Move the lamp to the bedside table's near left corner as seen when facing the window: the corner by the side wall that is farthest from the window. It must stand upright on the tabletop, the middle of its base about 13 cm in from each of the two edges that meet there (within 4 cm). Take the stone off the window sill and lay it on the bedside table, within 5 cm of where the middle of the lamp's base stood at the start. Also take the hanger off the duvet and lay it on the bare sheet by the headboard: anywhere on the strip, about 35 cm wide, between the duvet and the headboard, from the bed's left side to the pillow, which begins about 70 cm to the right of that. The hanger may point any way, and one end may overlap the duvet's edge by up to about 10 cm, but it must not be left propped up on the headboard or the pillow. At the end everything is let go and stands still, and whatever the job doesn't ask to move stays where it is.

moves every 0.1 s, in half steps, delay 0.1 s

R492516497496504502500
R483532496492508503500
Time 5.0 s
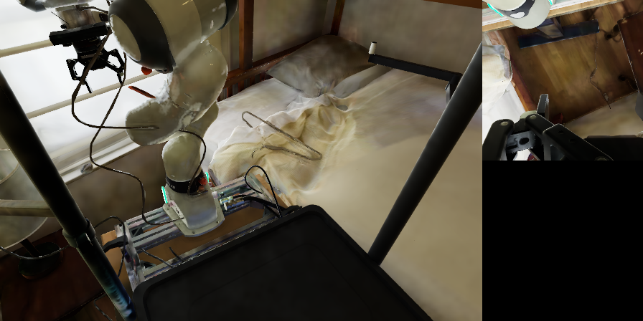C541 R398595449516597482406510468088e473523379

R460576489483518508500
R441612483475530511500
R427644479467538512500
R419662478463542513500
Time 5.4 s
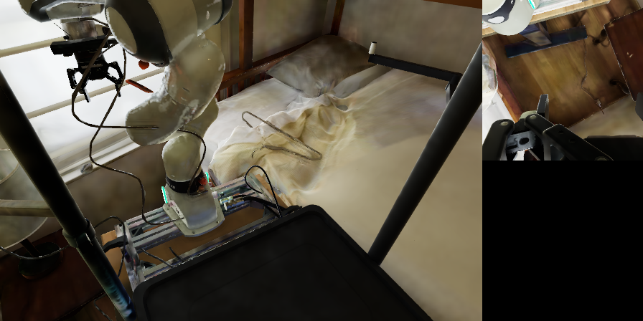C541 R393605447510596473403503475088e470521383

R414668477461544511500
R412670477461546511500
R410668477459546511500
R411668479459546511500
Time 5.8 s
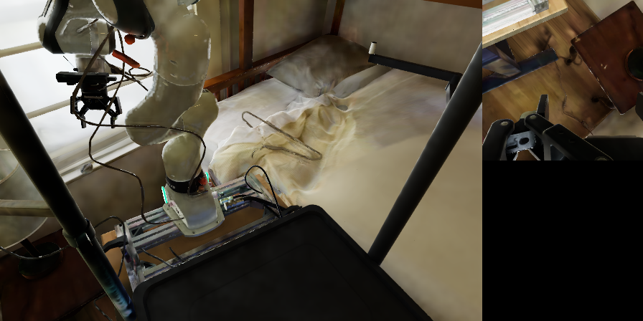C541 R380630443494589455400491496088e460515398

R409670479459544511500
R408672477459540513500
R404676478457540514500
R400676479458540516500
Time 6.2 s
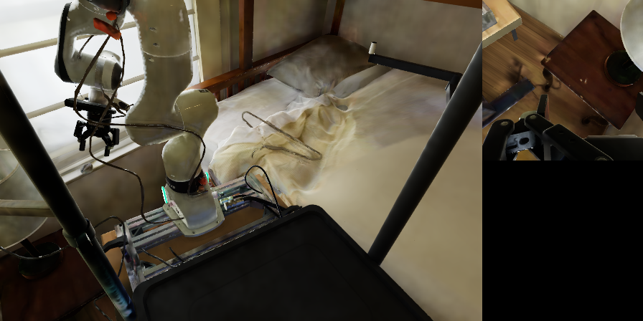C541 R369654440476578443403486522088e442515423

R395680481460540515500
R393684483460540517500
R389684482460540517500
R387686484462540517500
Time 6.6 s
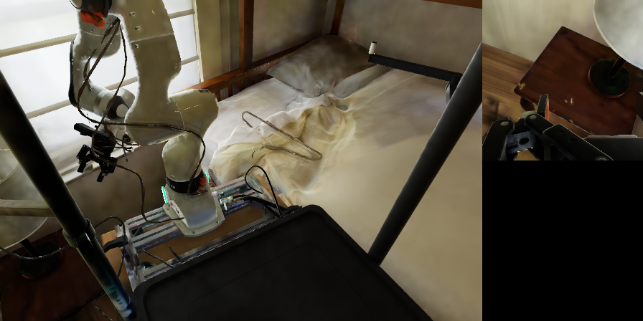C541 R357678435458563435411486544088e422529450

R383682481462542517500
R378678475464542519500
R370670464466540518500
R365660455466540518500
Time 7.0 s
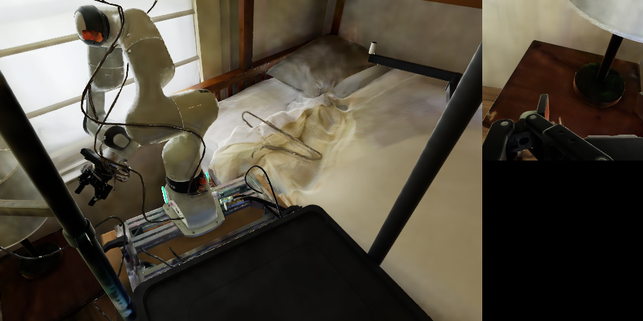C541 R343704430441548435423491563088e409558471

R364648449468538518500
R364638445472536518500
R379618449478530515500
R391602453483524512500
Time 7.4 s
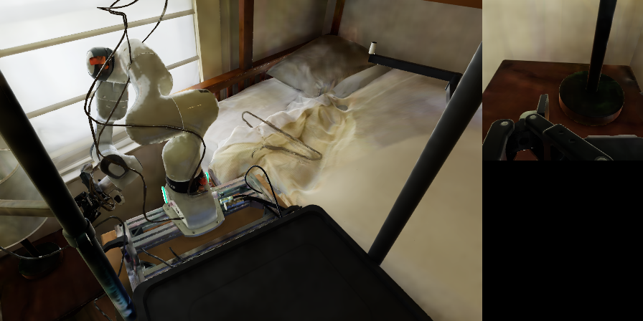C541 R326724421428533440435497576088e402588477

R415574467489518509500
R433552480493514507500
R455528494497510504500
R470512504499506504500e483518480
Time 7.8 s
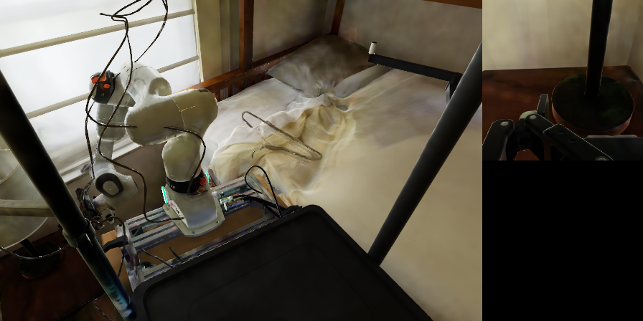C541 R316735415422527444442500581088e399606474

R481504507e486504486
R487500506
R490500503
R494502503
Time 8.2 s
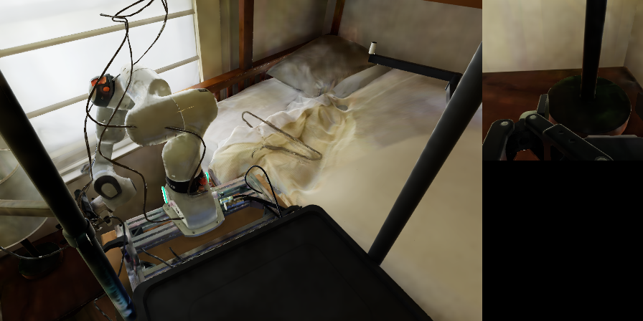C541 R313736415421526445443500582088e399608473

hold
hold
hold
hold
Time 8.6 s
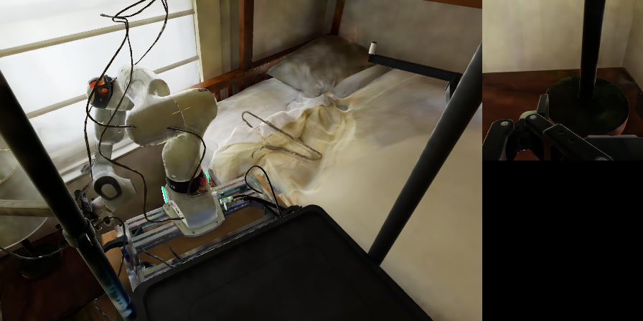C541 R313736415420526445443499582088e397608472

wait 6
R489498495
R476500489
R446504475
R418510458
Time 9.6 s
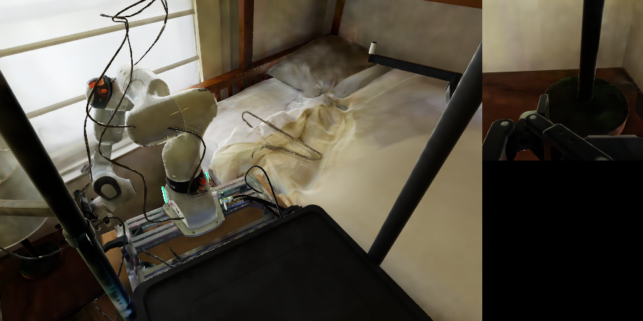C541 R311736415420525446444499583088e396608470

R405514448e449528430
R402524442e445534420
R414528444
R427530453
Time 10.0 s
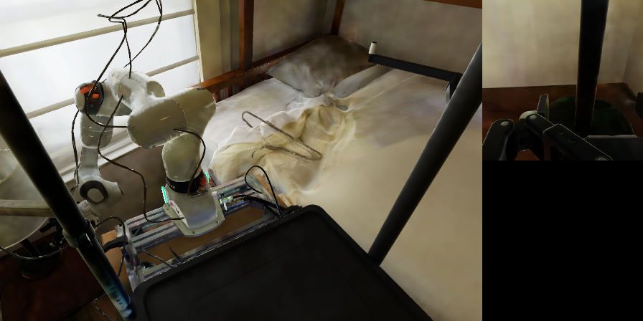C541 R298735408420524445443499582088e390609463

R450532470
R464532486499504494500e483528460
R478530499499506494460e488522469
R490528503501504496460
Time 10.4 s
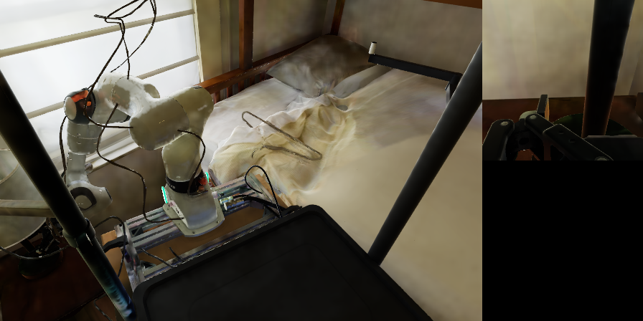C541 R290735402421524444442499582086e385611455

R497524504499502496460
R501520504500502498460
R503520506500502498460
R503520506500502498460
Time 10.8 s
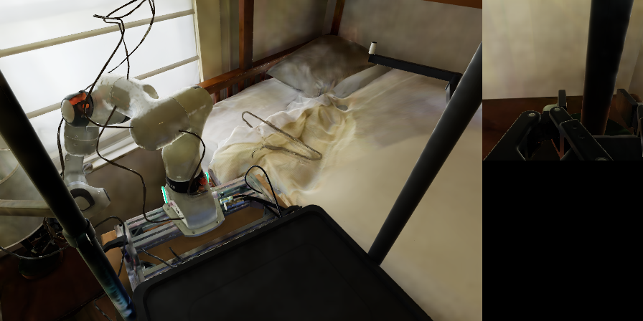C541 R289736402421525445443499582050e384612453

R502516504500502498460
R500512500498502498464
R502508498500500498473
R502508498500500498473
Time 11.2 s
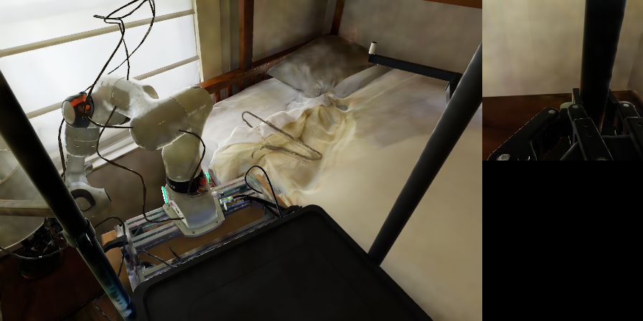C541 R289738403420525445443499582027e384612453

R502508498500500498473
R502508498
R502508498
R502508498
R502508498
R502508498
R502508498
R502508498
R502492498
R502478498
R503450494
R505422489
R523418457500496498490e491414509
R538414422500492500490e488412504
R548416391501486504490
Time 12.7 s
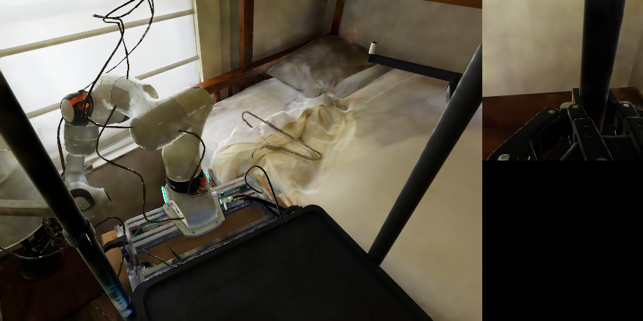C541 R291737401421528446444501583027e384611453

R554418372501482508490
R553420364501482510490
R551420366499484510490
R542428384499486510490
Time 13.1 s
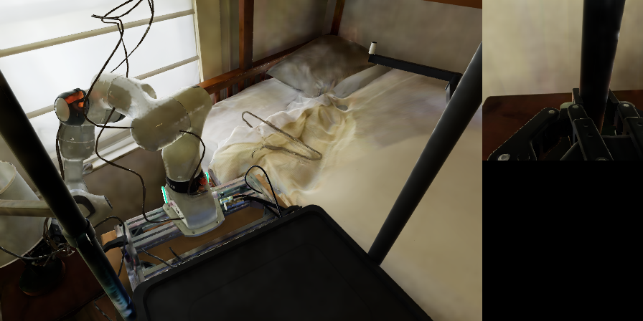C541 R300737384425529441439503579027e382608449

R533436399500486512490e483458478
R512454436500490512490e487472479
R497470464500494512490
R490476485500498512490
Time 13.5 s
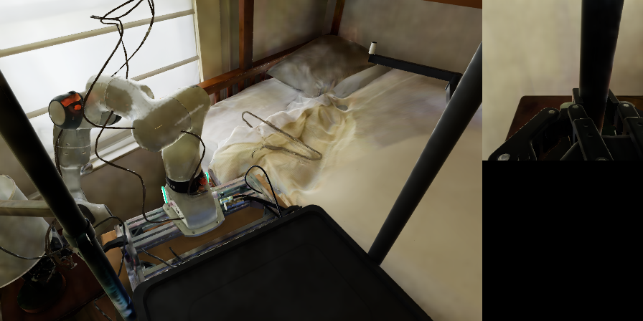C541 R307737371428530437434503575027e380608445

R485482496499500510490
R486490500499500510490
R486496500499500508490e491500477
R486500500501500508490e490500473
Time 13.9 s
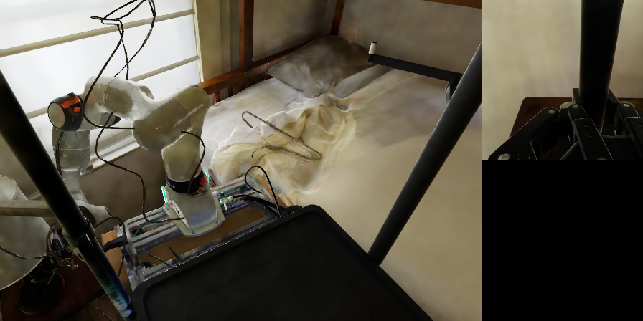C541 R307738370428528436434502575027e379609444

R486504502501498506490
R486504502
R488504502
R490504501
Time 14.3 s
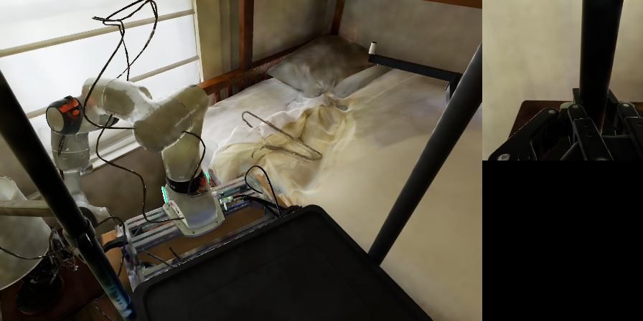C541 R307737370428525436434501575027e379609442

R490504503
R490504503
R490504503
R490504503
R490504503
R492504503
R492504503
R492504503
R492504503
R492504503
R492504503504500501533
R492504503504500501533
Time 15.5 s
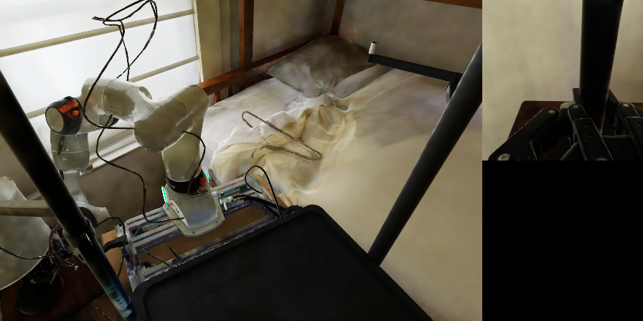C541 R306737370428525436434501575027e379610441

R492502503504500501533
R494498501504500499524
R509494509502500500519e493480489
R523492519502498500510e494474497
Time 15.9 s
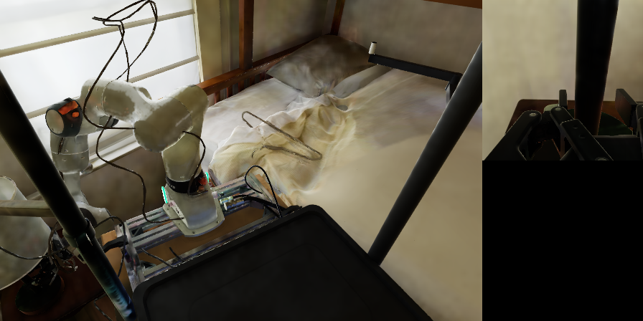C541 R305739370427525436434500575058e379610440

R557488549502498500513
R584478576500498500510
R608466605498502498518
R623452625498506498510
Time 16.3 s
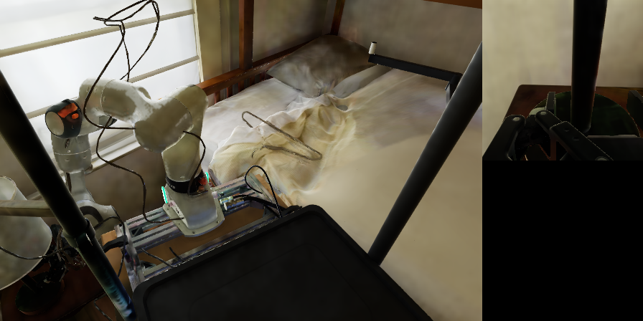C541 R312742377428527437434499575076e379609442

R609428643498516496511
R592410652499526492500
R566392653500534488500
R548380651504540485500
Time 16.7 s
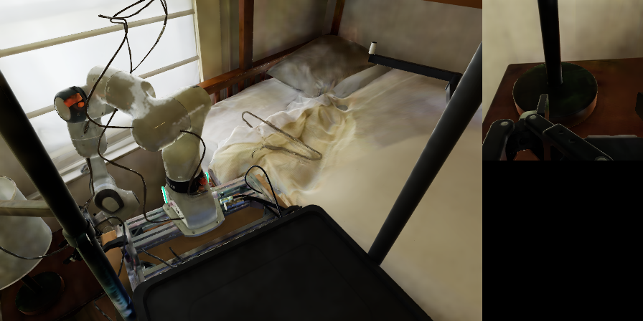C541 R324740399423531445443503582088e383601454

R537378650504544481500
R537382648505546479500
R539392648505546475500
R539400650503548473500
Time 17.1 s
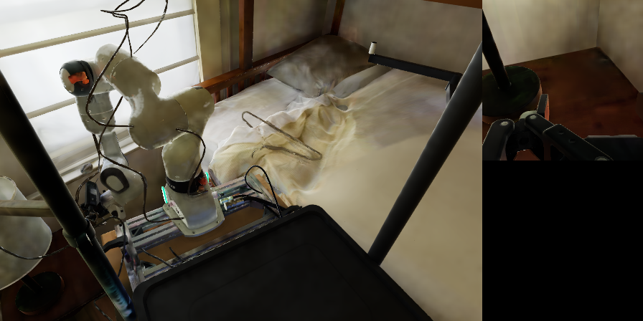C541 R326727425414539466465504593088e390584463

R538408654502548471500
R536414655500550472500
R532420655501550474500
R532426655501552474500
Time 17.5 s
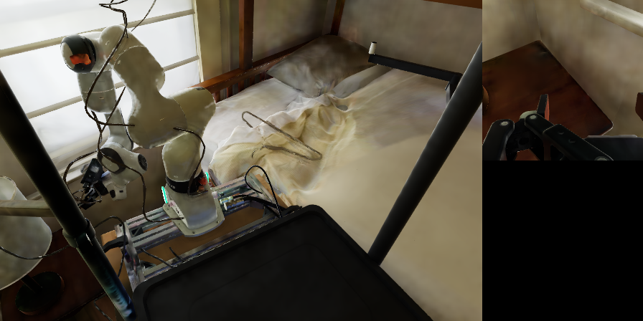C541 R327718451414551491492504600088e396568466

R531432649501550474500
R531440643501548474500
R528448623501540478500
R526458606499534480500
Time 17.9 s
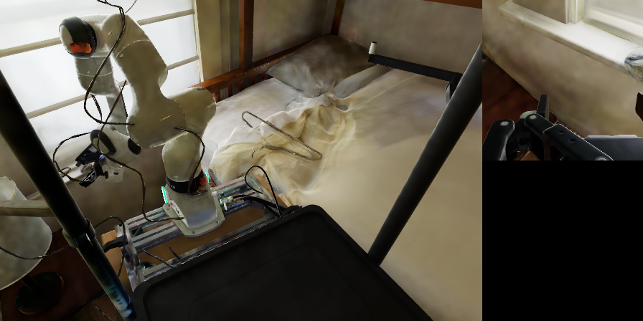C541 R328709476422561514519501598088e401557464

R525472571498524484500
R524484545498516488500
R523492521499508492500e500484488
R523498505499504492500e500488488
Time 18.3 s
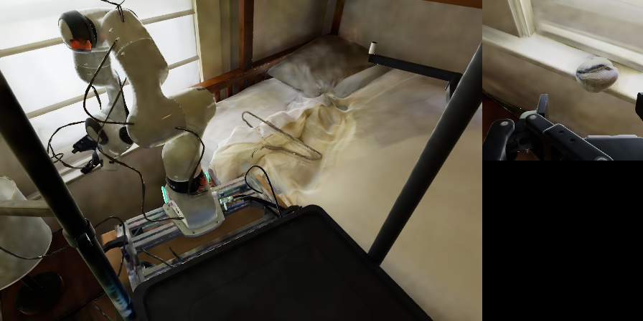C541 R329705489428564525532500595088e402553462

R524498495497502492500
R521496491497500494500
R521496493
R522496495
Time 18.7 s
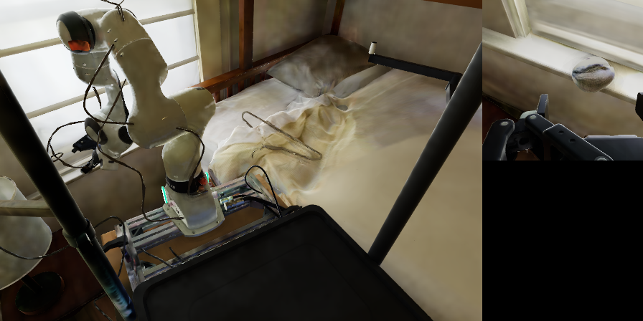C541 R329705489429565525533500594088e402553462

R520494495
R515492494
R511492495
R508494497
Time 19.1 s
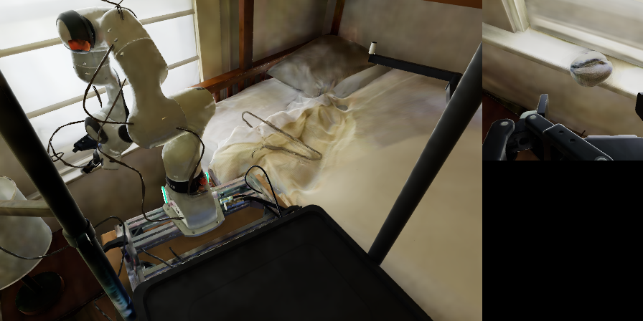C541 R331705489430567525533499594088e402553461

R504498498
hold
hold
hold
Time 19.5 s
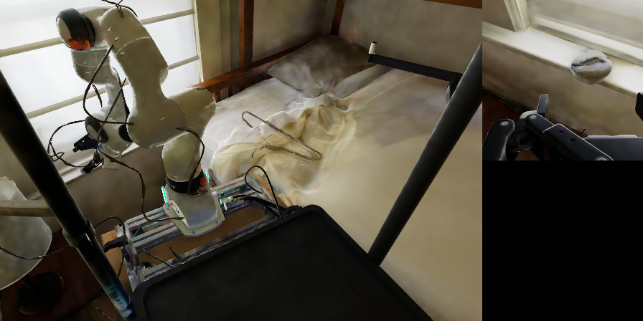C541 R332704488430567525533499594088e402552461

hold
R489508507
R478516515
R453532528500500500494
R433552541500500500494
R423568544500498498494
R420580538e442598503
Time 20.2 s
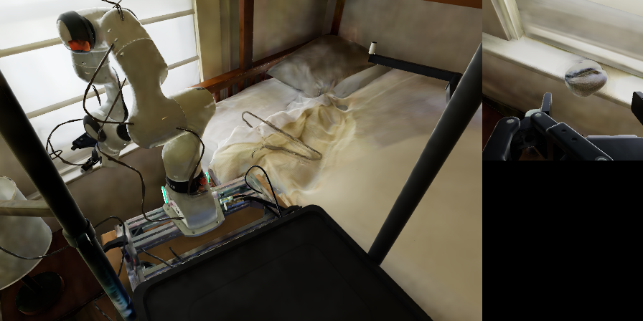C541 R327705493430566527534499594082e401554462

R425584526e441596495
R432582519
R443570509
R455560508
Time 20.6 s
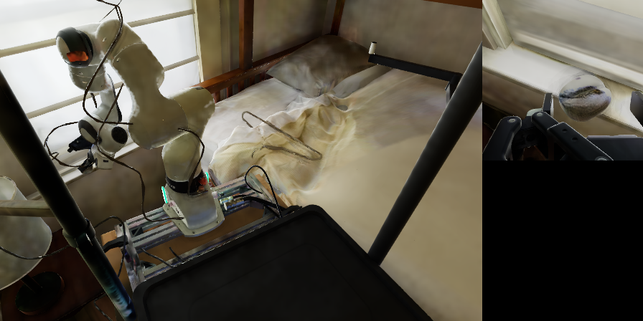C541 R318712498429566526534499594080e396564463

R471546508
R482536504
R488528502
R492524499
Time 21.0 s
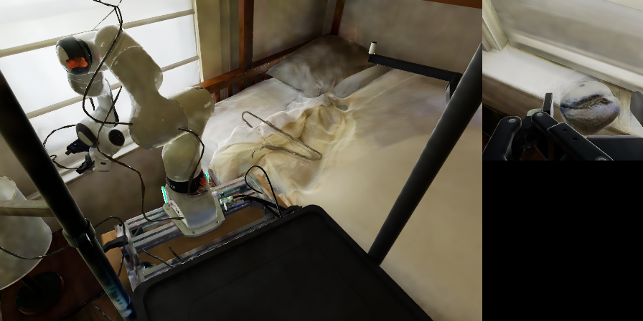C541 R314716499429566526534499594080e394569463

R492522497
R492522497
R491520495
R494516497
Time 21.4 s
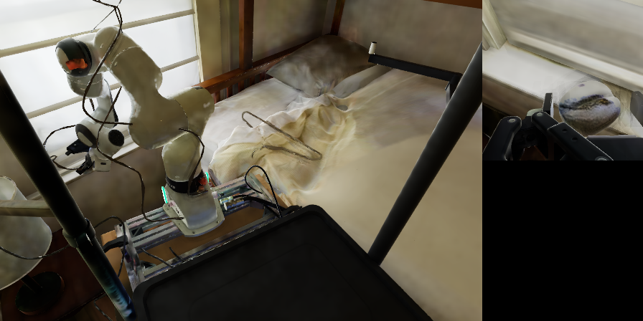C541 R314717499430567526533499594080e393570463

R498510498
hold
Re495498493
R502496502e497494494
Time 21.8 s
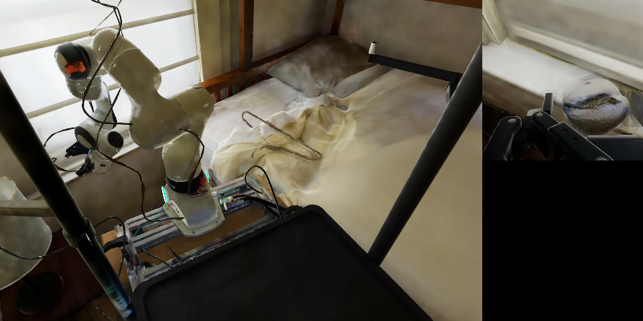C541 R313720498430567525533499594080e392572462

R500494500
R499494496
R500494498
R502494500
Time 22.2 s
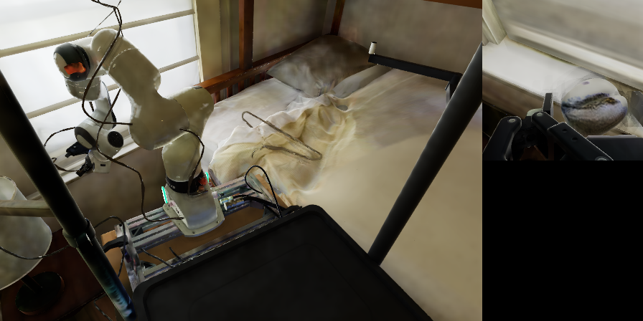C541 R313720499430567525533499594080e391572462

R502494500
R502494500
R502494500
R500494498500500502460
R500496498500500502460
R502496498500500502460
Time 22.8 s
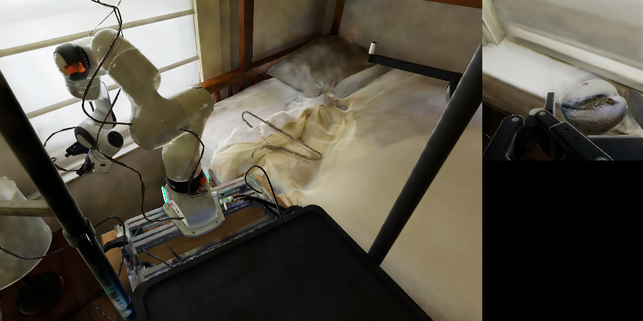C541 R313719499430567525533499594071e391572461

R502498498500500500460
R502498498500500500460
R500498498500500502460
R500498500500500502460
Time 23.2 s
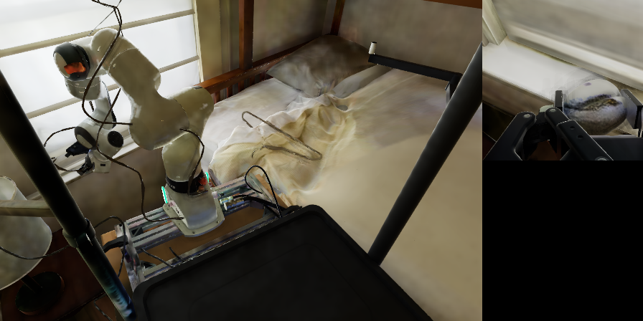C541 R313719499430567525533499594061e391572461

hold
hold
hold
hold
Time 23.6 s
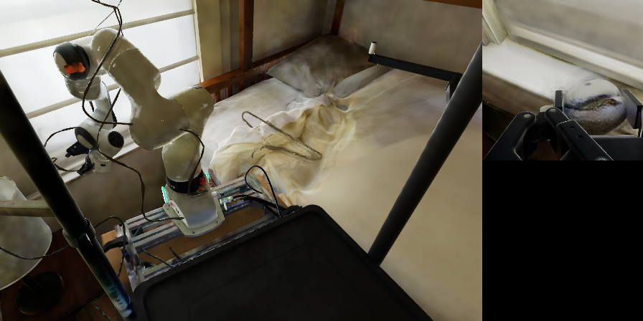C541 R313719498430567525533499594061e391571461

R505486493
R512474486
R515468444500486500490
R514464405500472502490
R500484361499452504490
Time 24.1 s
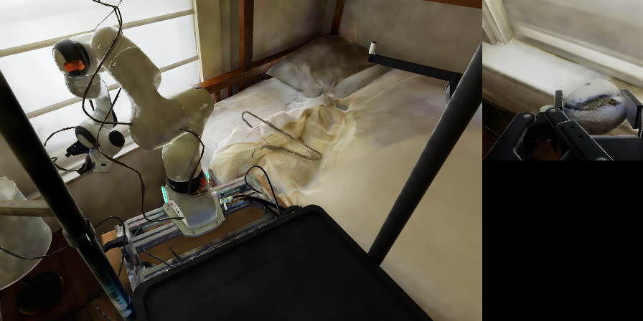C541 R315717495429567523530499595061e392569461

R487506332499440504490e489488479
R477526319499434506490e479514478
R471540318499432506490
R461558324499434506490
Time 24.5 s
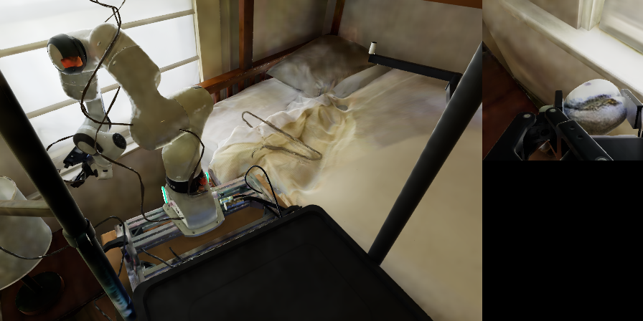C541 R314717471424565500500500600061e391566457

R456572332499438506490
R448588343499444506490
R439602353499448506490
R430614360499454506490
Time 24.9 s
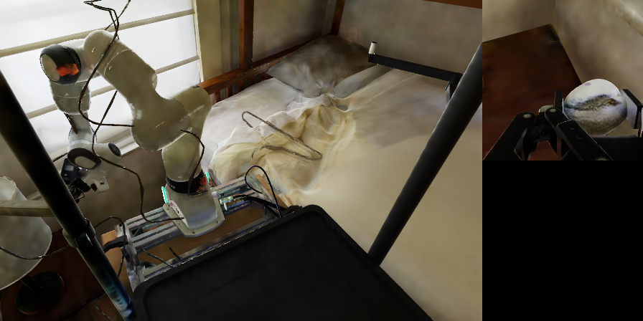C541 R310724444427563473466501594061e385573452

R424622367501456506490
R423626373501460506490
R424628377501462506490
R429624400502472504490
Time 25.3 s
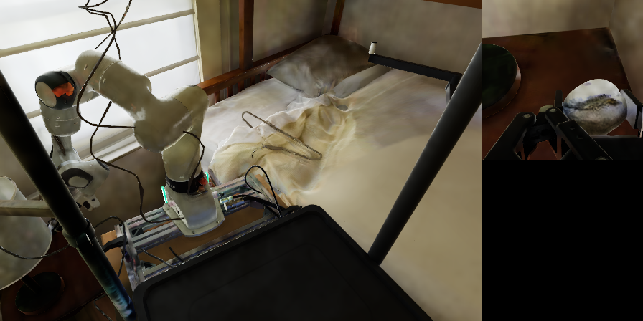C541 R302737422435561454443501582061e379588444

R436620424502480504490
R446612459504490503490
R456606486
R465592507
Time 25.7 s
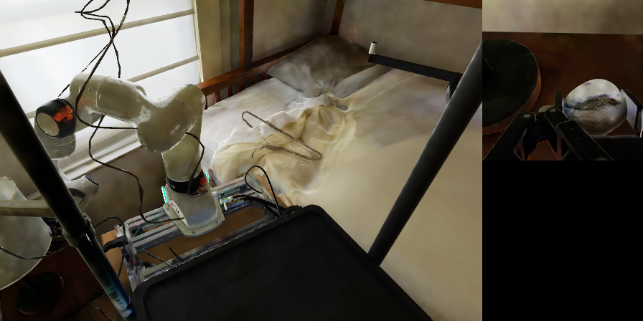C541 R295750406441559445433501574061e376604435

R470578516504504501490
R476564517504504501490
R478554517504504501490
R482542514504504501490
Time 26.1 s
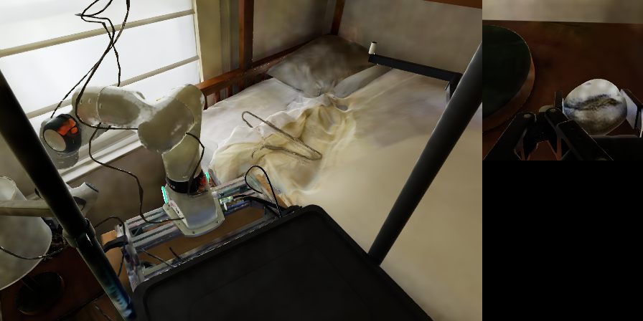C541 R293758406441559445432501574061e377614433

R486532514504504499490
R488526514504504499490e506530483
R490524513504504499490
R492522513
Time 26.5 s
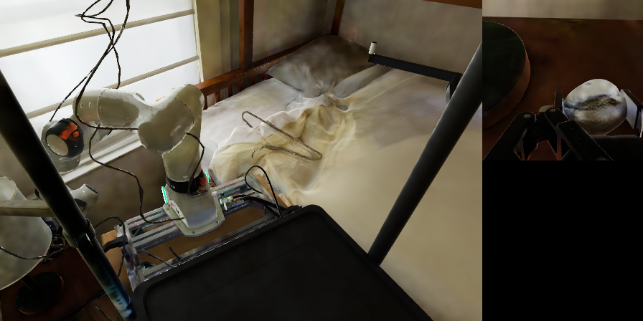C541 R292760406441559445432501574061e378617432

R491520511
R491518511
R491514511
R493508507
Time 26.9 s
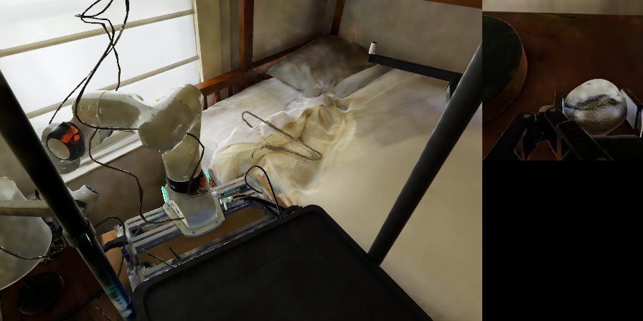C541 R292762407441560446433501574061e378619430

R495502505
hold
hold
hold
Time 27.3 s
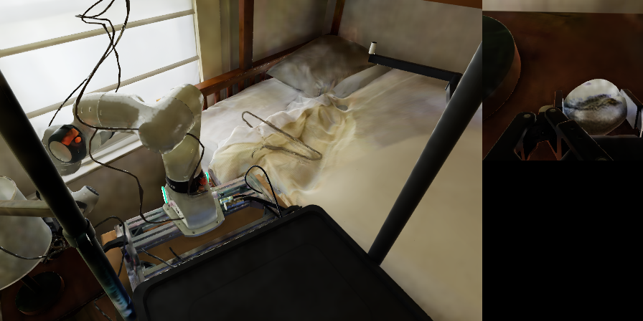C541 R291763407440559447434500575061e379621430

hold
hold
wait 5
R502498500502500500518
R504498499502500500518
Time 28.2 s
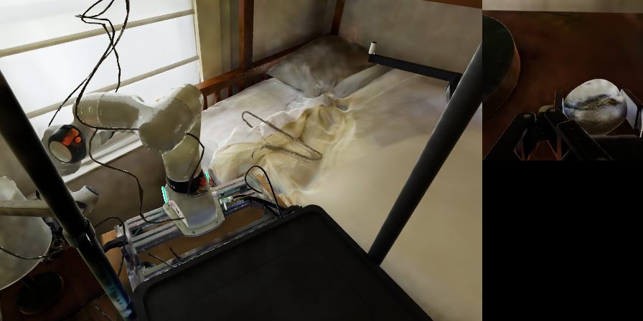C541 R291763408440560447434500575061e379621430

R504498499502500500518
R502496498500498500511
R513484506
R522476515
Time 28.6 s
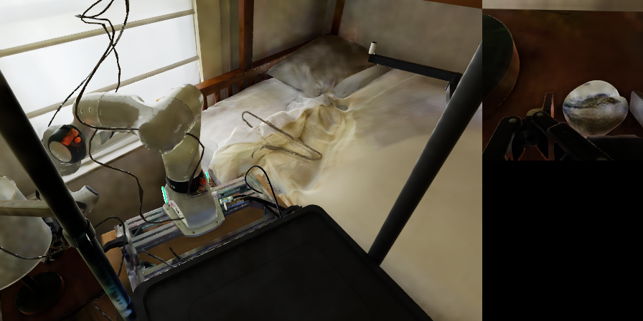C541 R291763408440560448434500575079e378620430

R550448542
R573422567
R596396590498500502500
R612376601497498504500
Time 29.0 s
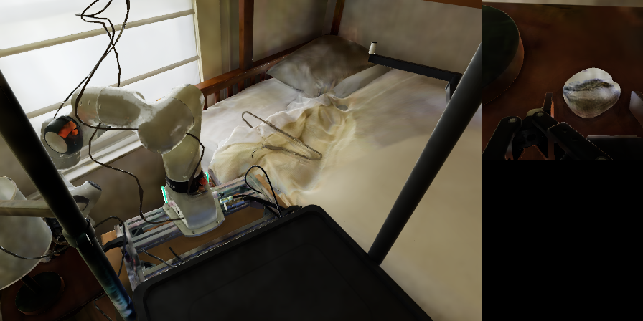C541 R297759414441562449433499574079e377612434

R622364599497496504500
R627360593496494502500
R628360584496492502500
R627360578494490503500
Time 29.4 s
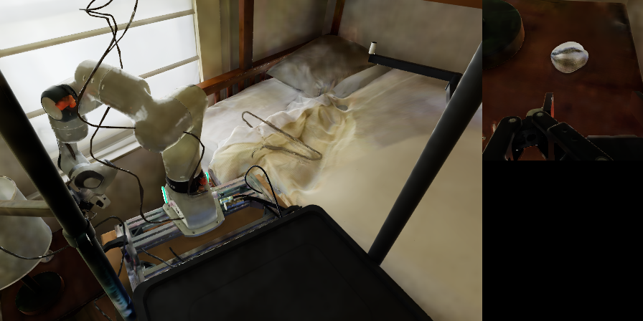C541 R312745432441563451434496575079e380592447

R627362574496488502500
R625366575496488502500
R627370574499486504500
R624374573499484504500
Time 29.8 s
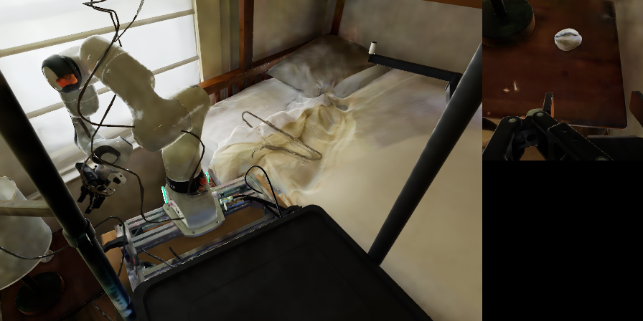C541 R330728448443565450432496573079e386573454

R628380572501482504500
R628384572503480506500
R630390572505478505500
R632394572507476505500
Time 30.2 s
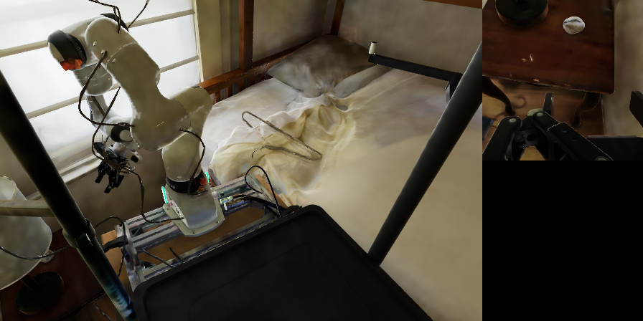C541 R350713463447568449427493568079e395558458

R634402571509474505500
R636406571511470505500
R640412571513468504500
R642418570515466504500e584434509
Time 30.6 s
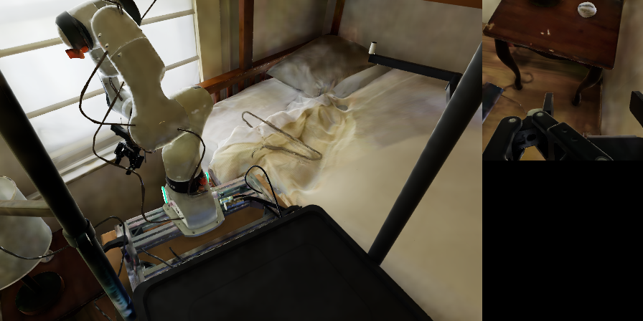C541 R371701477453572449420488558079e405547459

R644422570517464504500e584440507
R646426572517464504500
R647428576519464504500
R647428576519462504500
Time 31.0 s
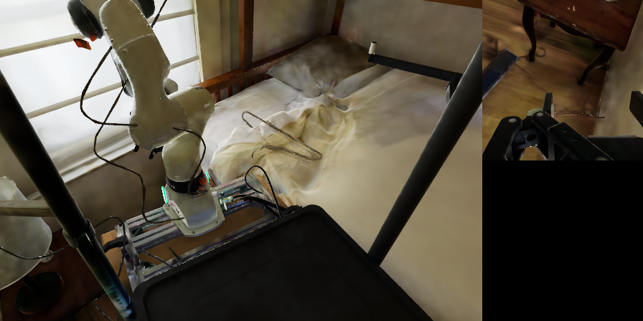C541 R393691490461578451411483543079e416539460

R647430576521462503500
R647430576521462503500
R649432578520462501500
R651432579520462501500
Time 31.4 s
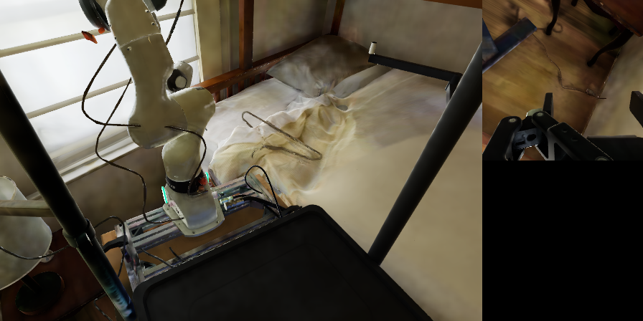C541 R416682503469584455406478525079e425533459

R652432585520460501500
R653432591520460501500e567480505
R655434589520460499500e567484505
R660434586522460499500
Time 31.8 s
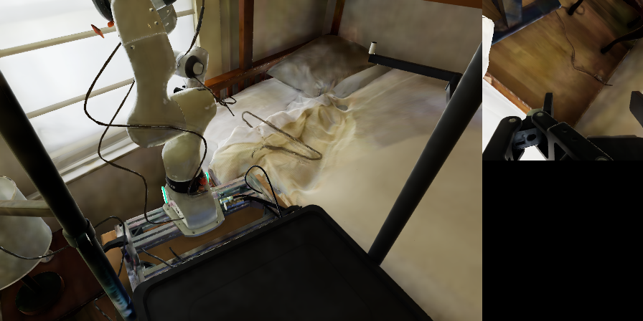C541 R439674514475589461403476506079e433529459

R667436577524458499500
R672438571526458497500
R677442560528456496494
R680444549530454496494
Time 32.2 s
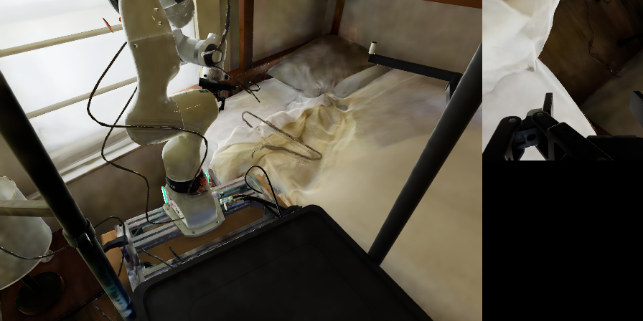C541 R463666525481593470404476485078e442527459

R684448533530452496492
R688450520531450494500
R688452504531450494492
R686456488532450496494
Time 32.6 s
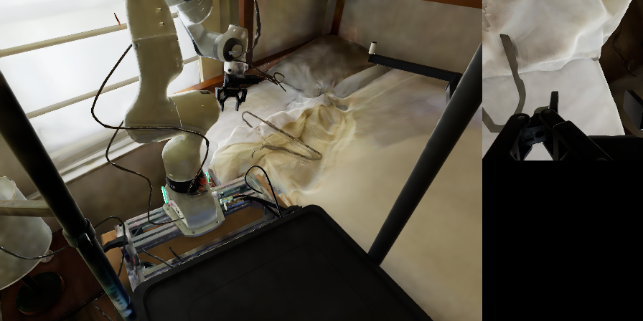C541 R490659529487598482410481461068e450524456

R681462469532450496489
R678466457532450496493
R665470449532452496490
R650472446532454498494
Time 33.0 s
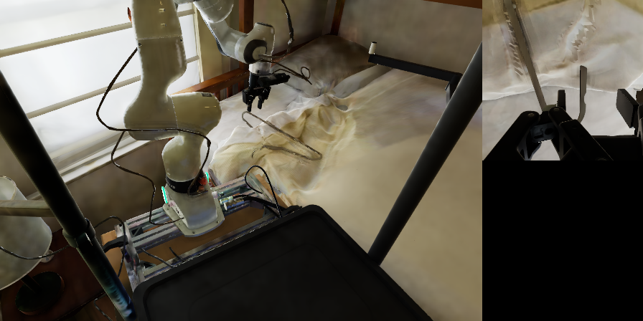C541 R517656524491600496421490440055e459522453

R629476451528460498491
R611480457526464499495
R581484473520472497500
R557488487514478496500
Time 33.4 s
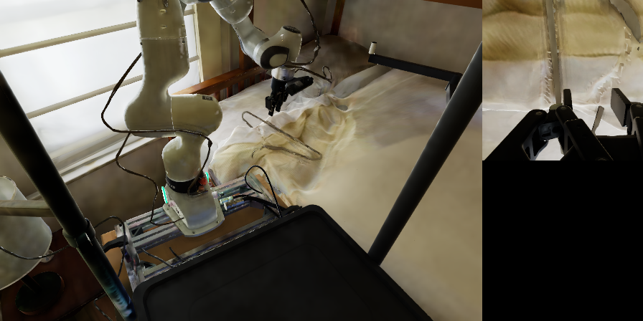C541 R537654514490599508433499426045e466521449

R533490502508486497500
R518490512506490497500e513500492
R512490517504492498500e511500495
R512490517503492496500
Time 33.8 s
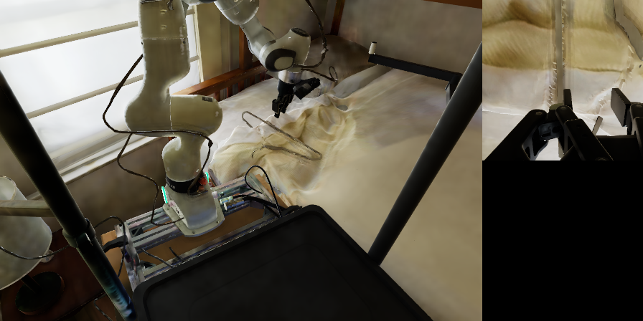C541 R541654511489599511436502423045e468521448

R514486512503494496500
R515486510501494496500
R513488508
R513490504
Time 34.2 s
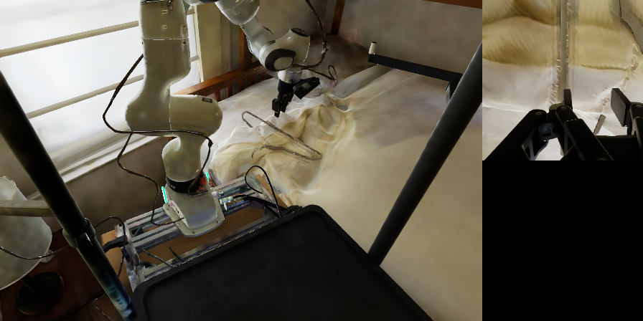C541 R541653513490599512437503422045e469521447

R508496501
hold
hold
hold
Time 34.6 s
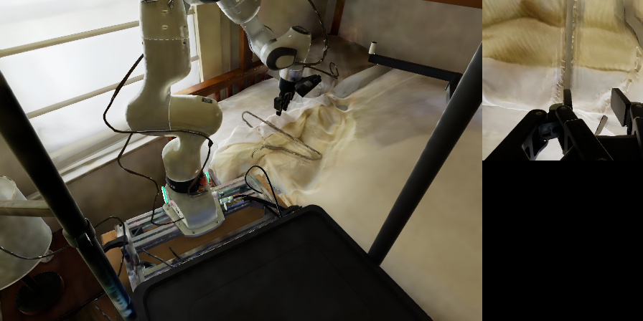C541 R543652513491599512439504421045e469521447

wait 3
R500516502
R504530503
R511566511498506500494
R519598520498508498494
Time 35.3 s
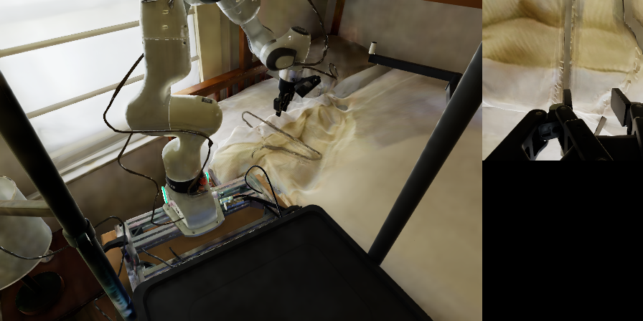C541 R542653513491599511439503421044e470522449

R530622528498508496493
R536634530495508493500
R536624528497506492500
R531608524497504492500
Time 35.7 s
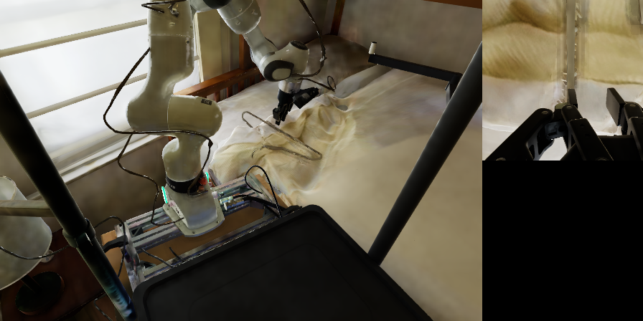C541 R543668515490599510436502423036e472528459

R525580521501504494500
R520558518503502496500
R518540514503502496500
R516530512503502496500
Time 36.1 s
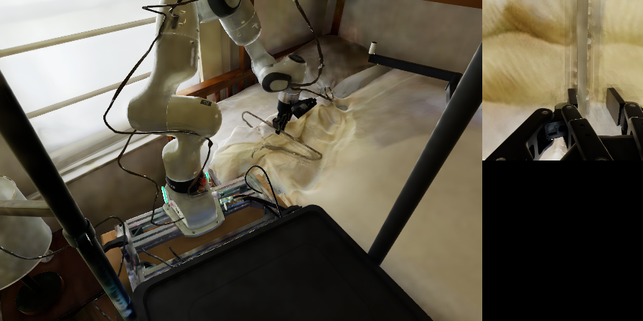C541 R544680517491599508435501424036e474536469

R515520510503502496500
R513514508505502495500
R513512508505502495500
R511512507503502496500
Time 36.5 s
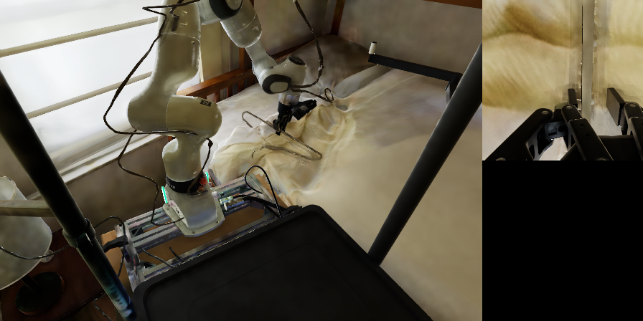C541 R545681518492599508435501424037e475538470

R511512505
R511512505
R508510503
R506510501
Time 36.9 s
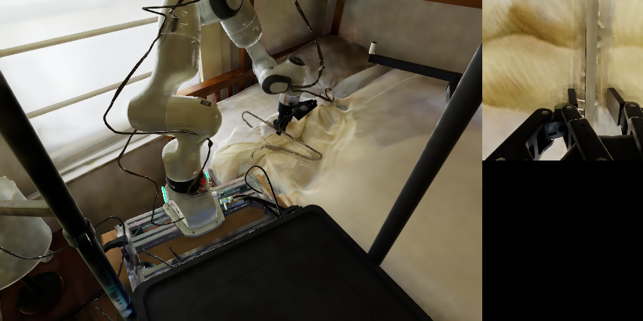C541 R546682518493599510435502424037e475538470

R502510500500500498463
R500510500500500500463
R498510498500500500467
R498510498498500500477
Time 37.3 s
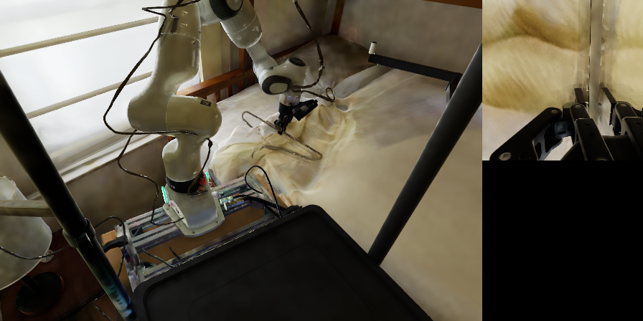C541 R546682519494599511434504425018e475538470

R498508498498500500486
R498508498498500500489
R498508498498500500489
R498508498498500500489
R498508498
R498508498
R498508498
R498508498
R498508498
R498508498
R498508498
R498490498
R498472498498502500490
R494426501498508500490
R492378503498514502490
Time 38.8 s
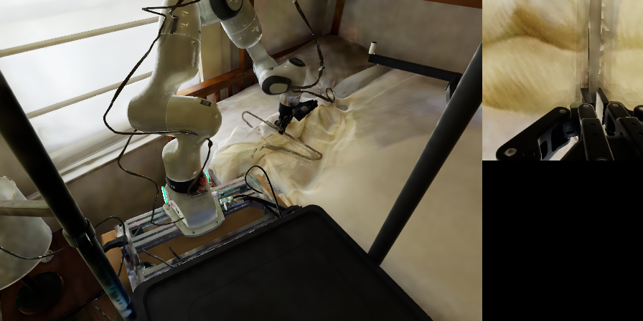C541 R547682519494599510434504425010e475538470

R475356521497536504490
R459348540499556508490
R436378551497570510490
R422416550494576513490
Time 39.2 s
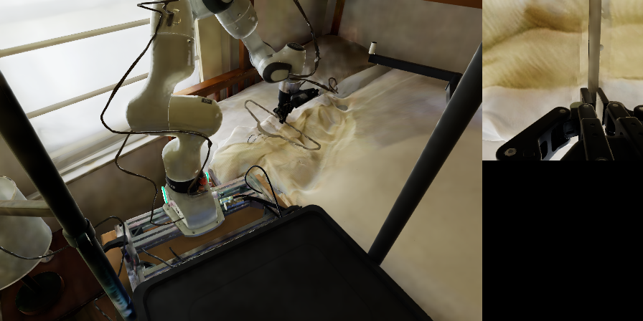C541 R546668524496599510423503437010e469533467

R419446547492580513490
R425462546490582513490
R431468545490584513490
R438472548487584512490e466498502
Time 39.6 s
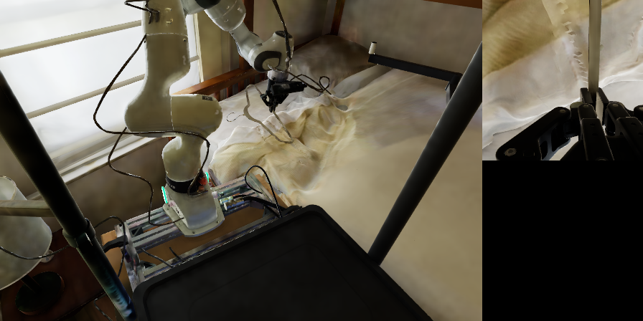C541 R534662535494599511404498471010e462531465

R440482552487584512490e467508512
R441492556487584510490
R439508560487584510490
R436520565487584510490
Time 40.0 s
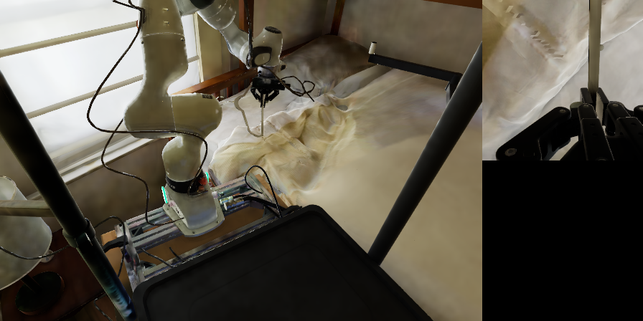C541 R524662545493599510401492512011e457533468

R435532571489584509490
R435540575489584509490
R442562570489576509490
R450580563491570509490
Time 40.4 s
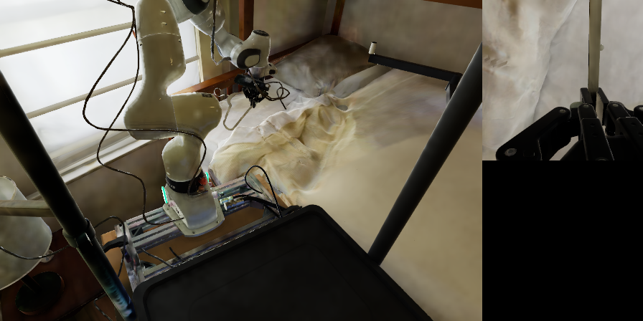C541 R513669555493599509415489551011e451540476

R471592540493548505490
R491594521494530503490
R506578513496516501490e516552534
R514560512500510500490e525540525
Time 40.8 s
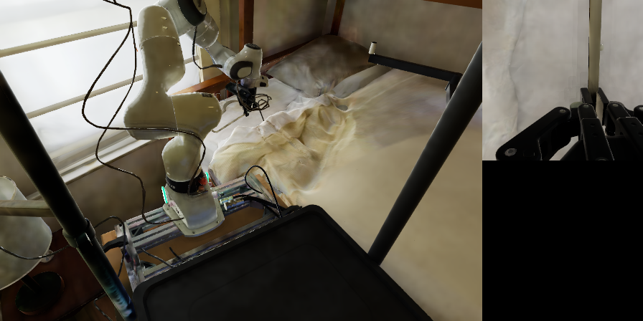C541 R506686560492599507428489568011e448552484

R514534514502508502490
R512516515502508502490
R508502517504506501490
R506496515
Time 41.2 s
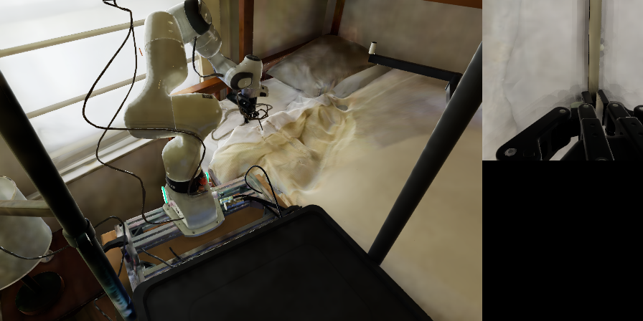C541 R507696560492599506430490570010e450558488

R504492514
R503492510
R503492510
R503492510
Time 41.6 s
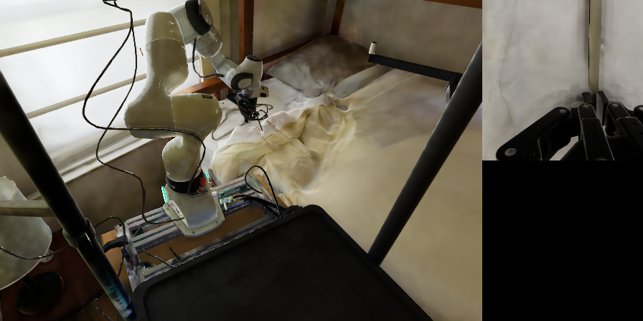C541 R508697561492599507430489571010e451559488

R503492510
R503492510
R503492508
R502492504
R502492502
R502492500
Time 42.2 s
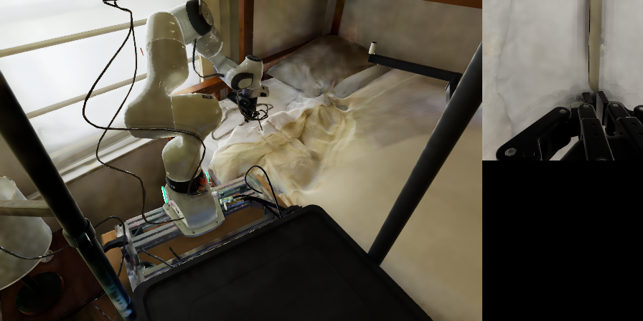C541 R508696562492599508430488571010e451559488

R502492500
R500492500
R500492500
R500494498
R500494498
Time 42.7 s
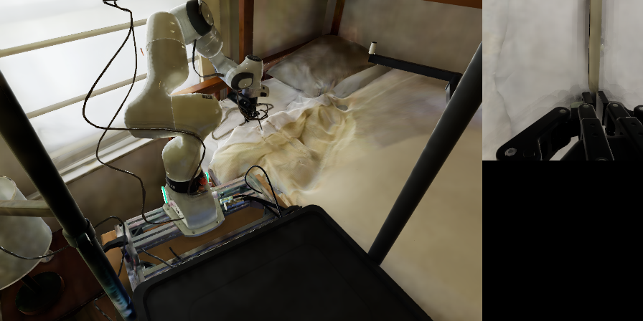C541 R508696562492599508431488571010e451559488

R499494496
R499494496
R499494496
R499494496498500500534
R499494496498500500534
R499494496498498500533
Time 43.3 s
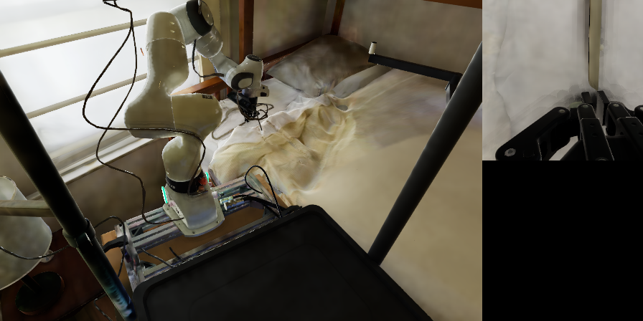C541 R508696562492599509431488572016e451559488

R499496494498498500524
R497482494498498500519
R497468492498500500510
R495428489498500500516
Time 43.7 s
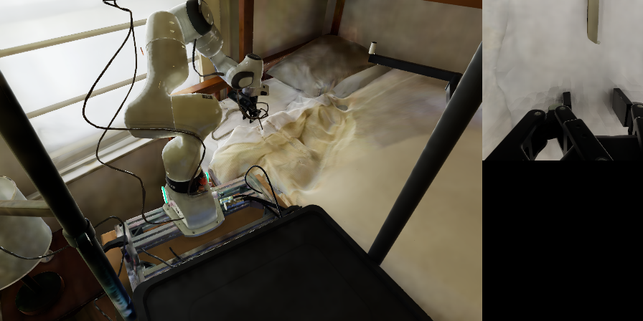C541 R509695563492599509431488571048e451558488

R490394483498500502513
R481366474498500502523
R473352465499500504515
R471366459499500504522
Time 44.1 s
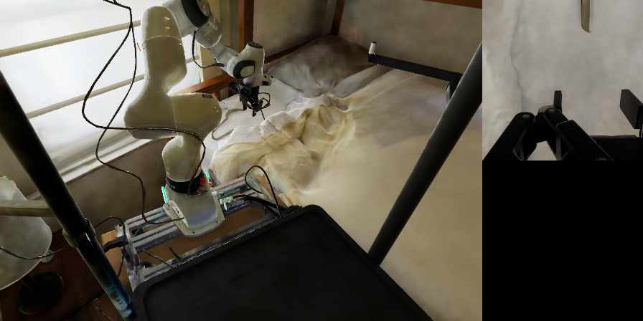C541 R510680563494599508431490571067e450550483

R468384458499500504513
R471420463499500504508
R476448469e502452453
R481474478e502472471
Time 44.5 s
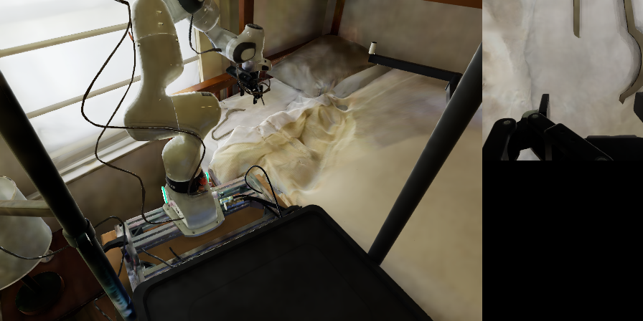C541 R508663559493599509431489571087e448538474

R486490486
R487498492
R487500496
R488500498
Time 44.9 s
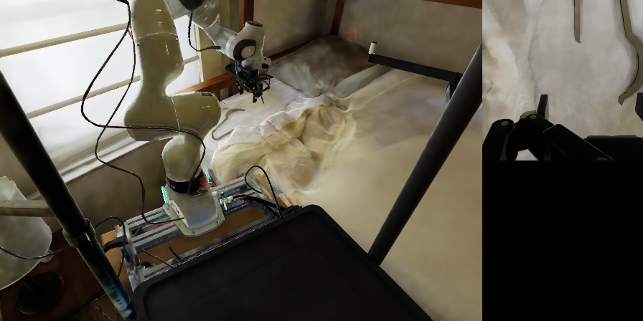C541 R508660557492599508431489572088e449536471

R488500500
R490498499
R494498499
hold
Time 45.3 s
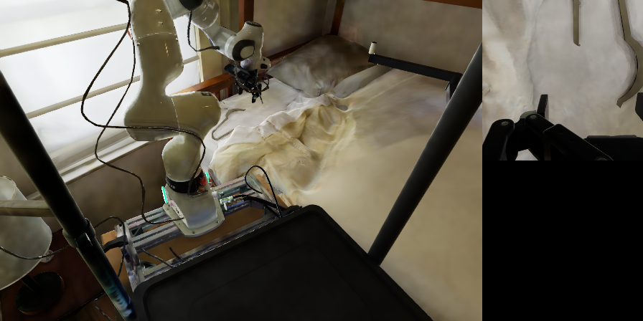C541 R506661557492599508431489571088e448536471

hold
hold
hold
hold
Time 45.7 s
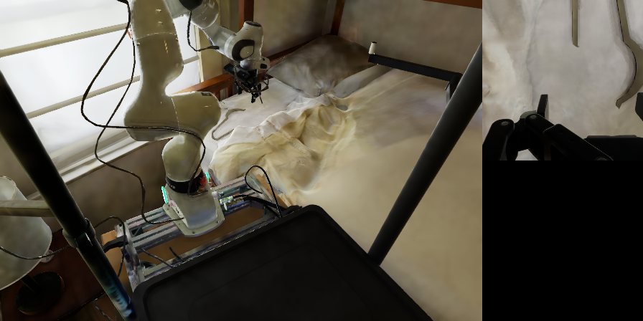C541 R506660557492599508431489571088e448535471

hold
hold
hold
hold
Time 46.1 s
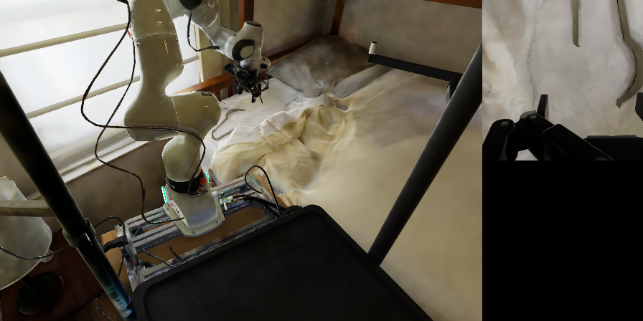C541 R506660557492599508431489571088e448535471

hold
hold
hold
hold
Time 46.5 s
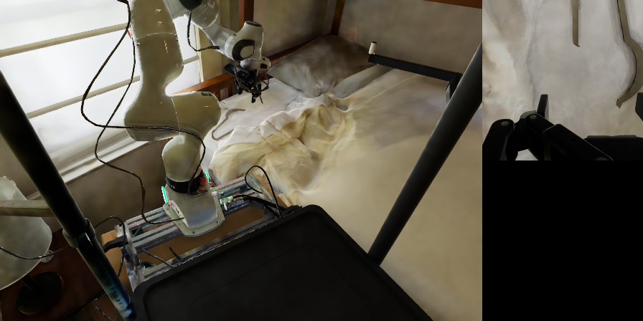C541 R506660557492599508431489571088e448535471

hold
hold
hold
hold
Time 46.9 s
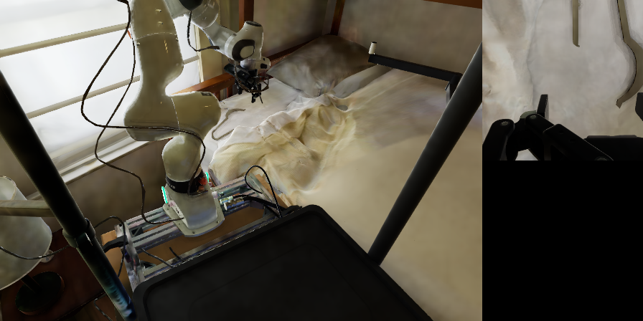C541 R506660557492599508431489571088e448535471

done
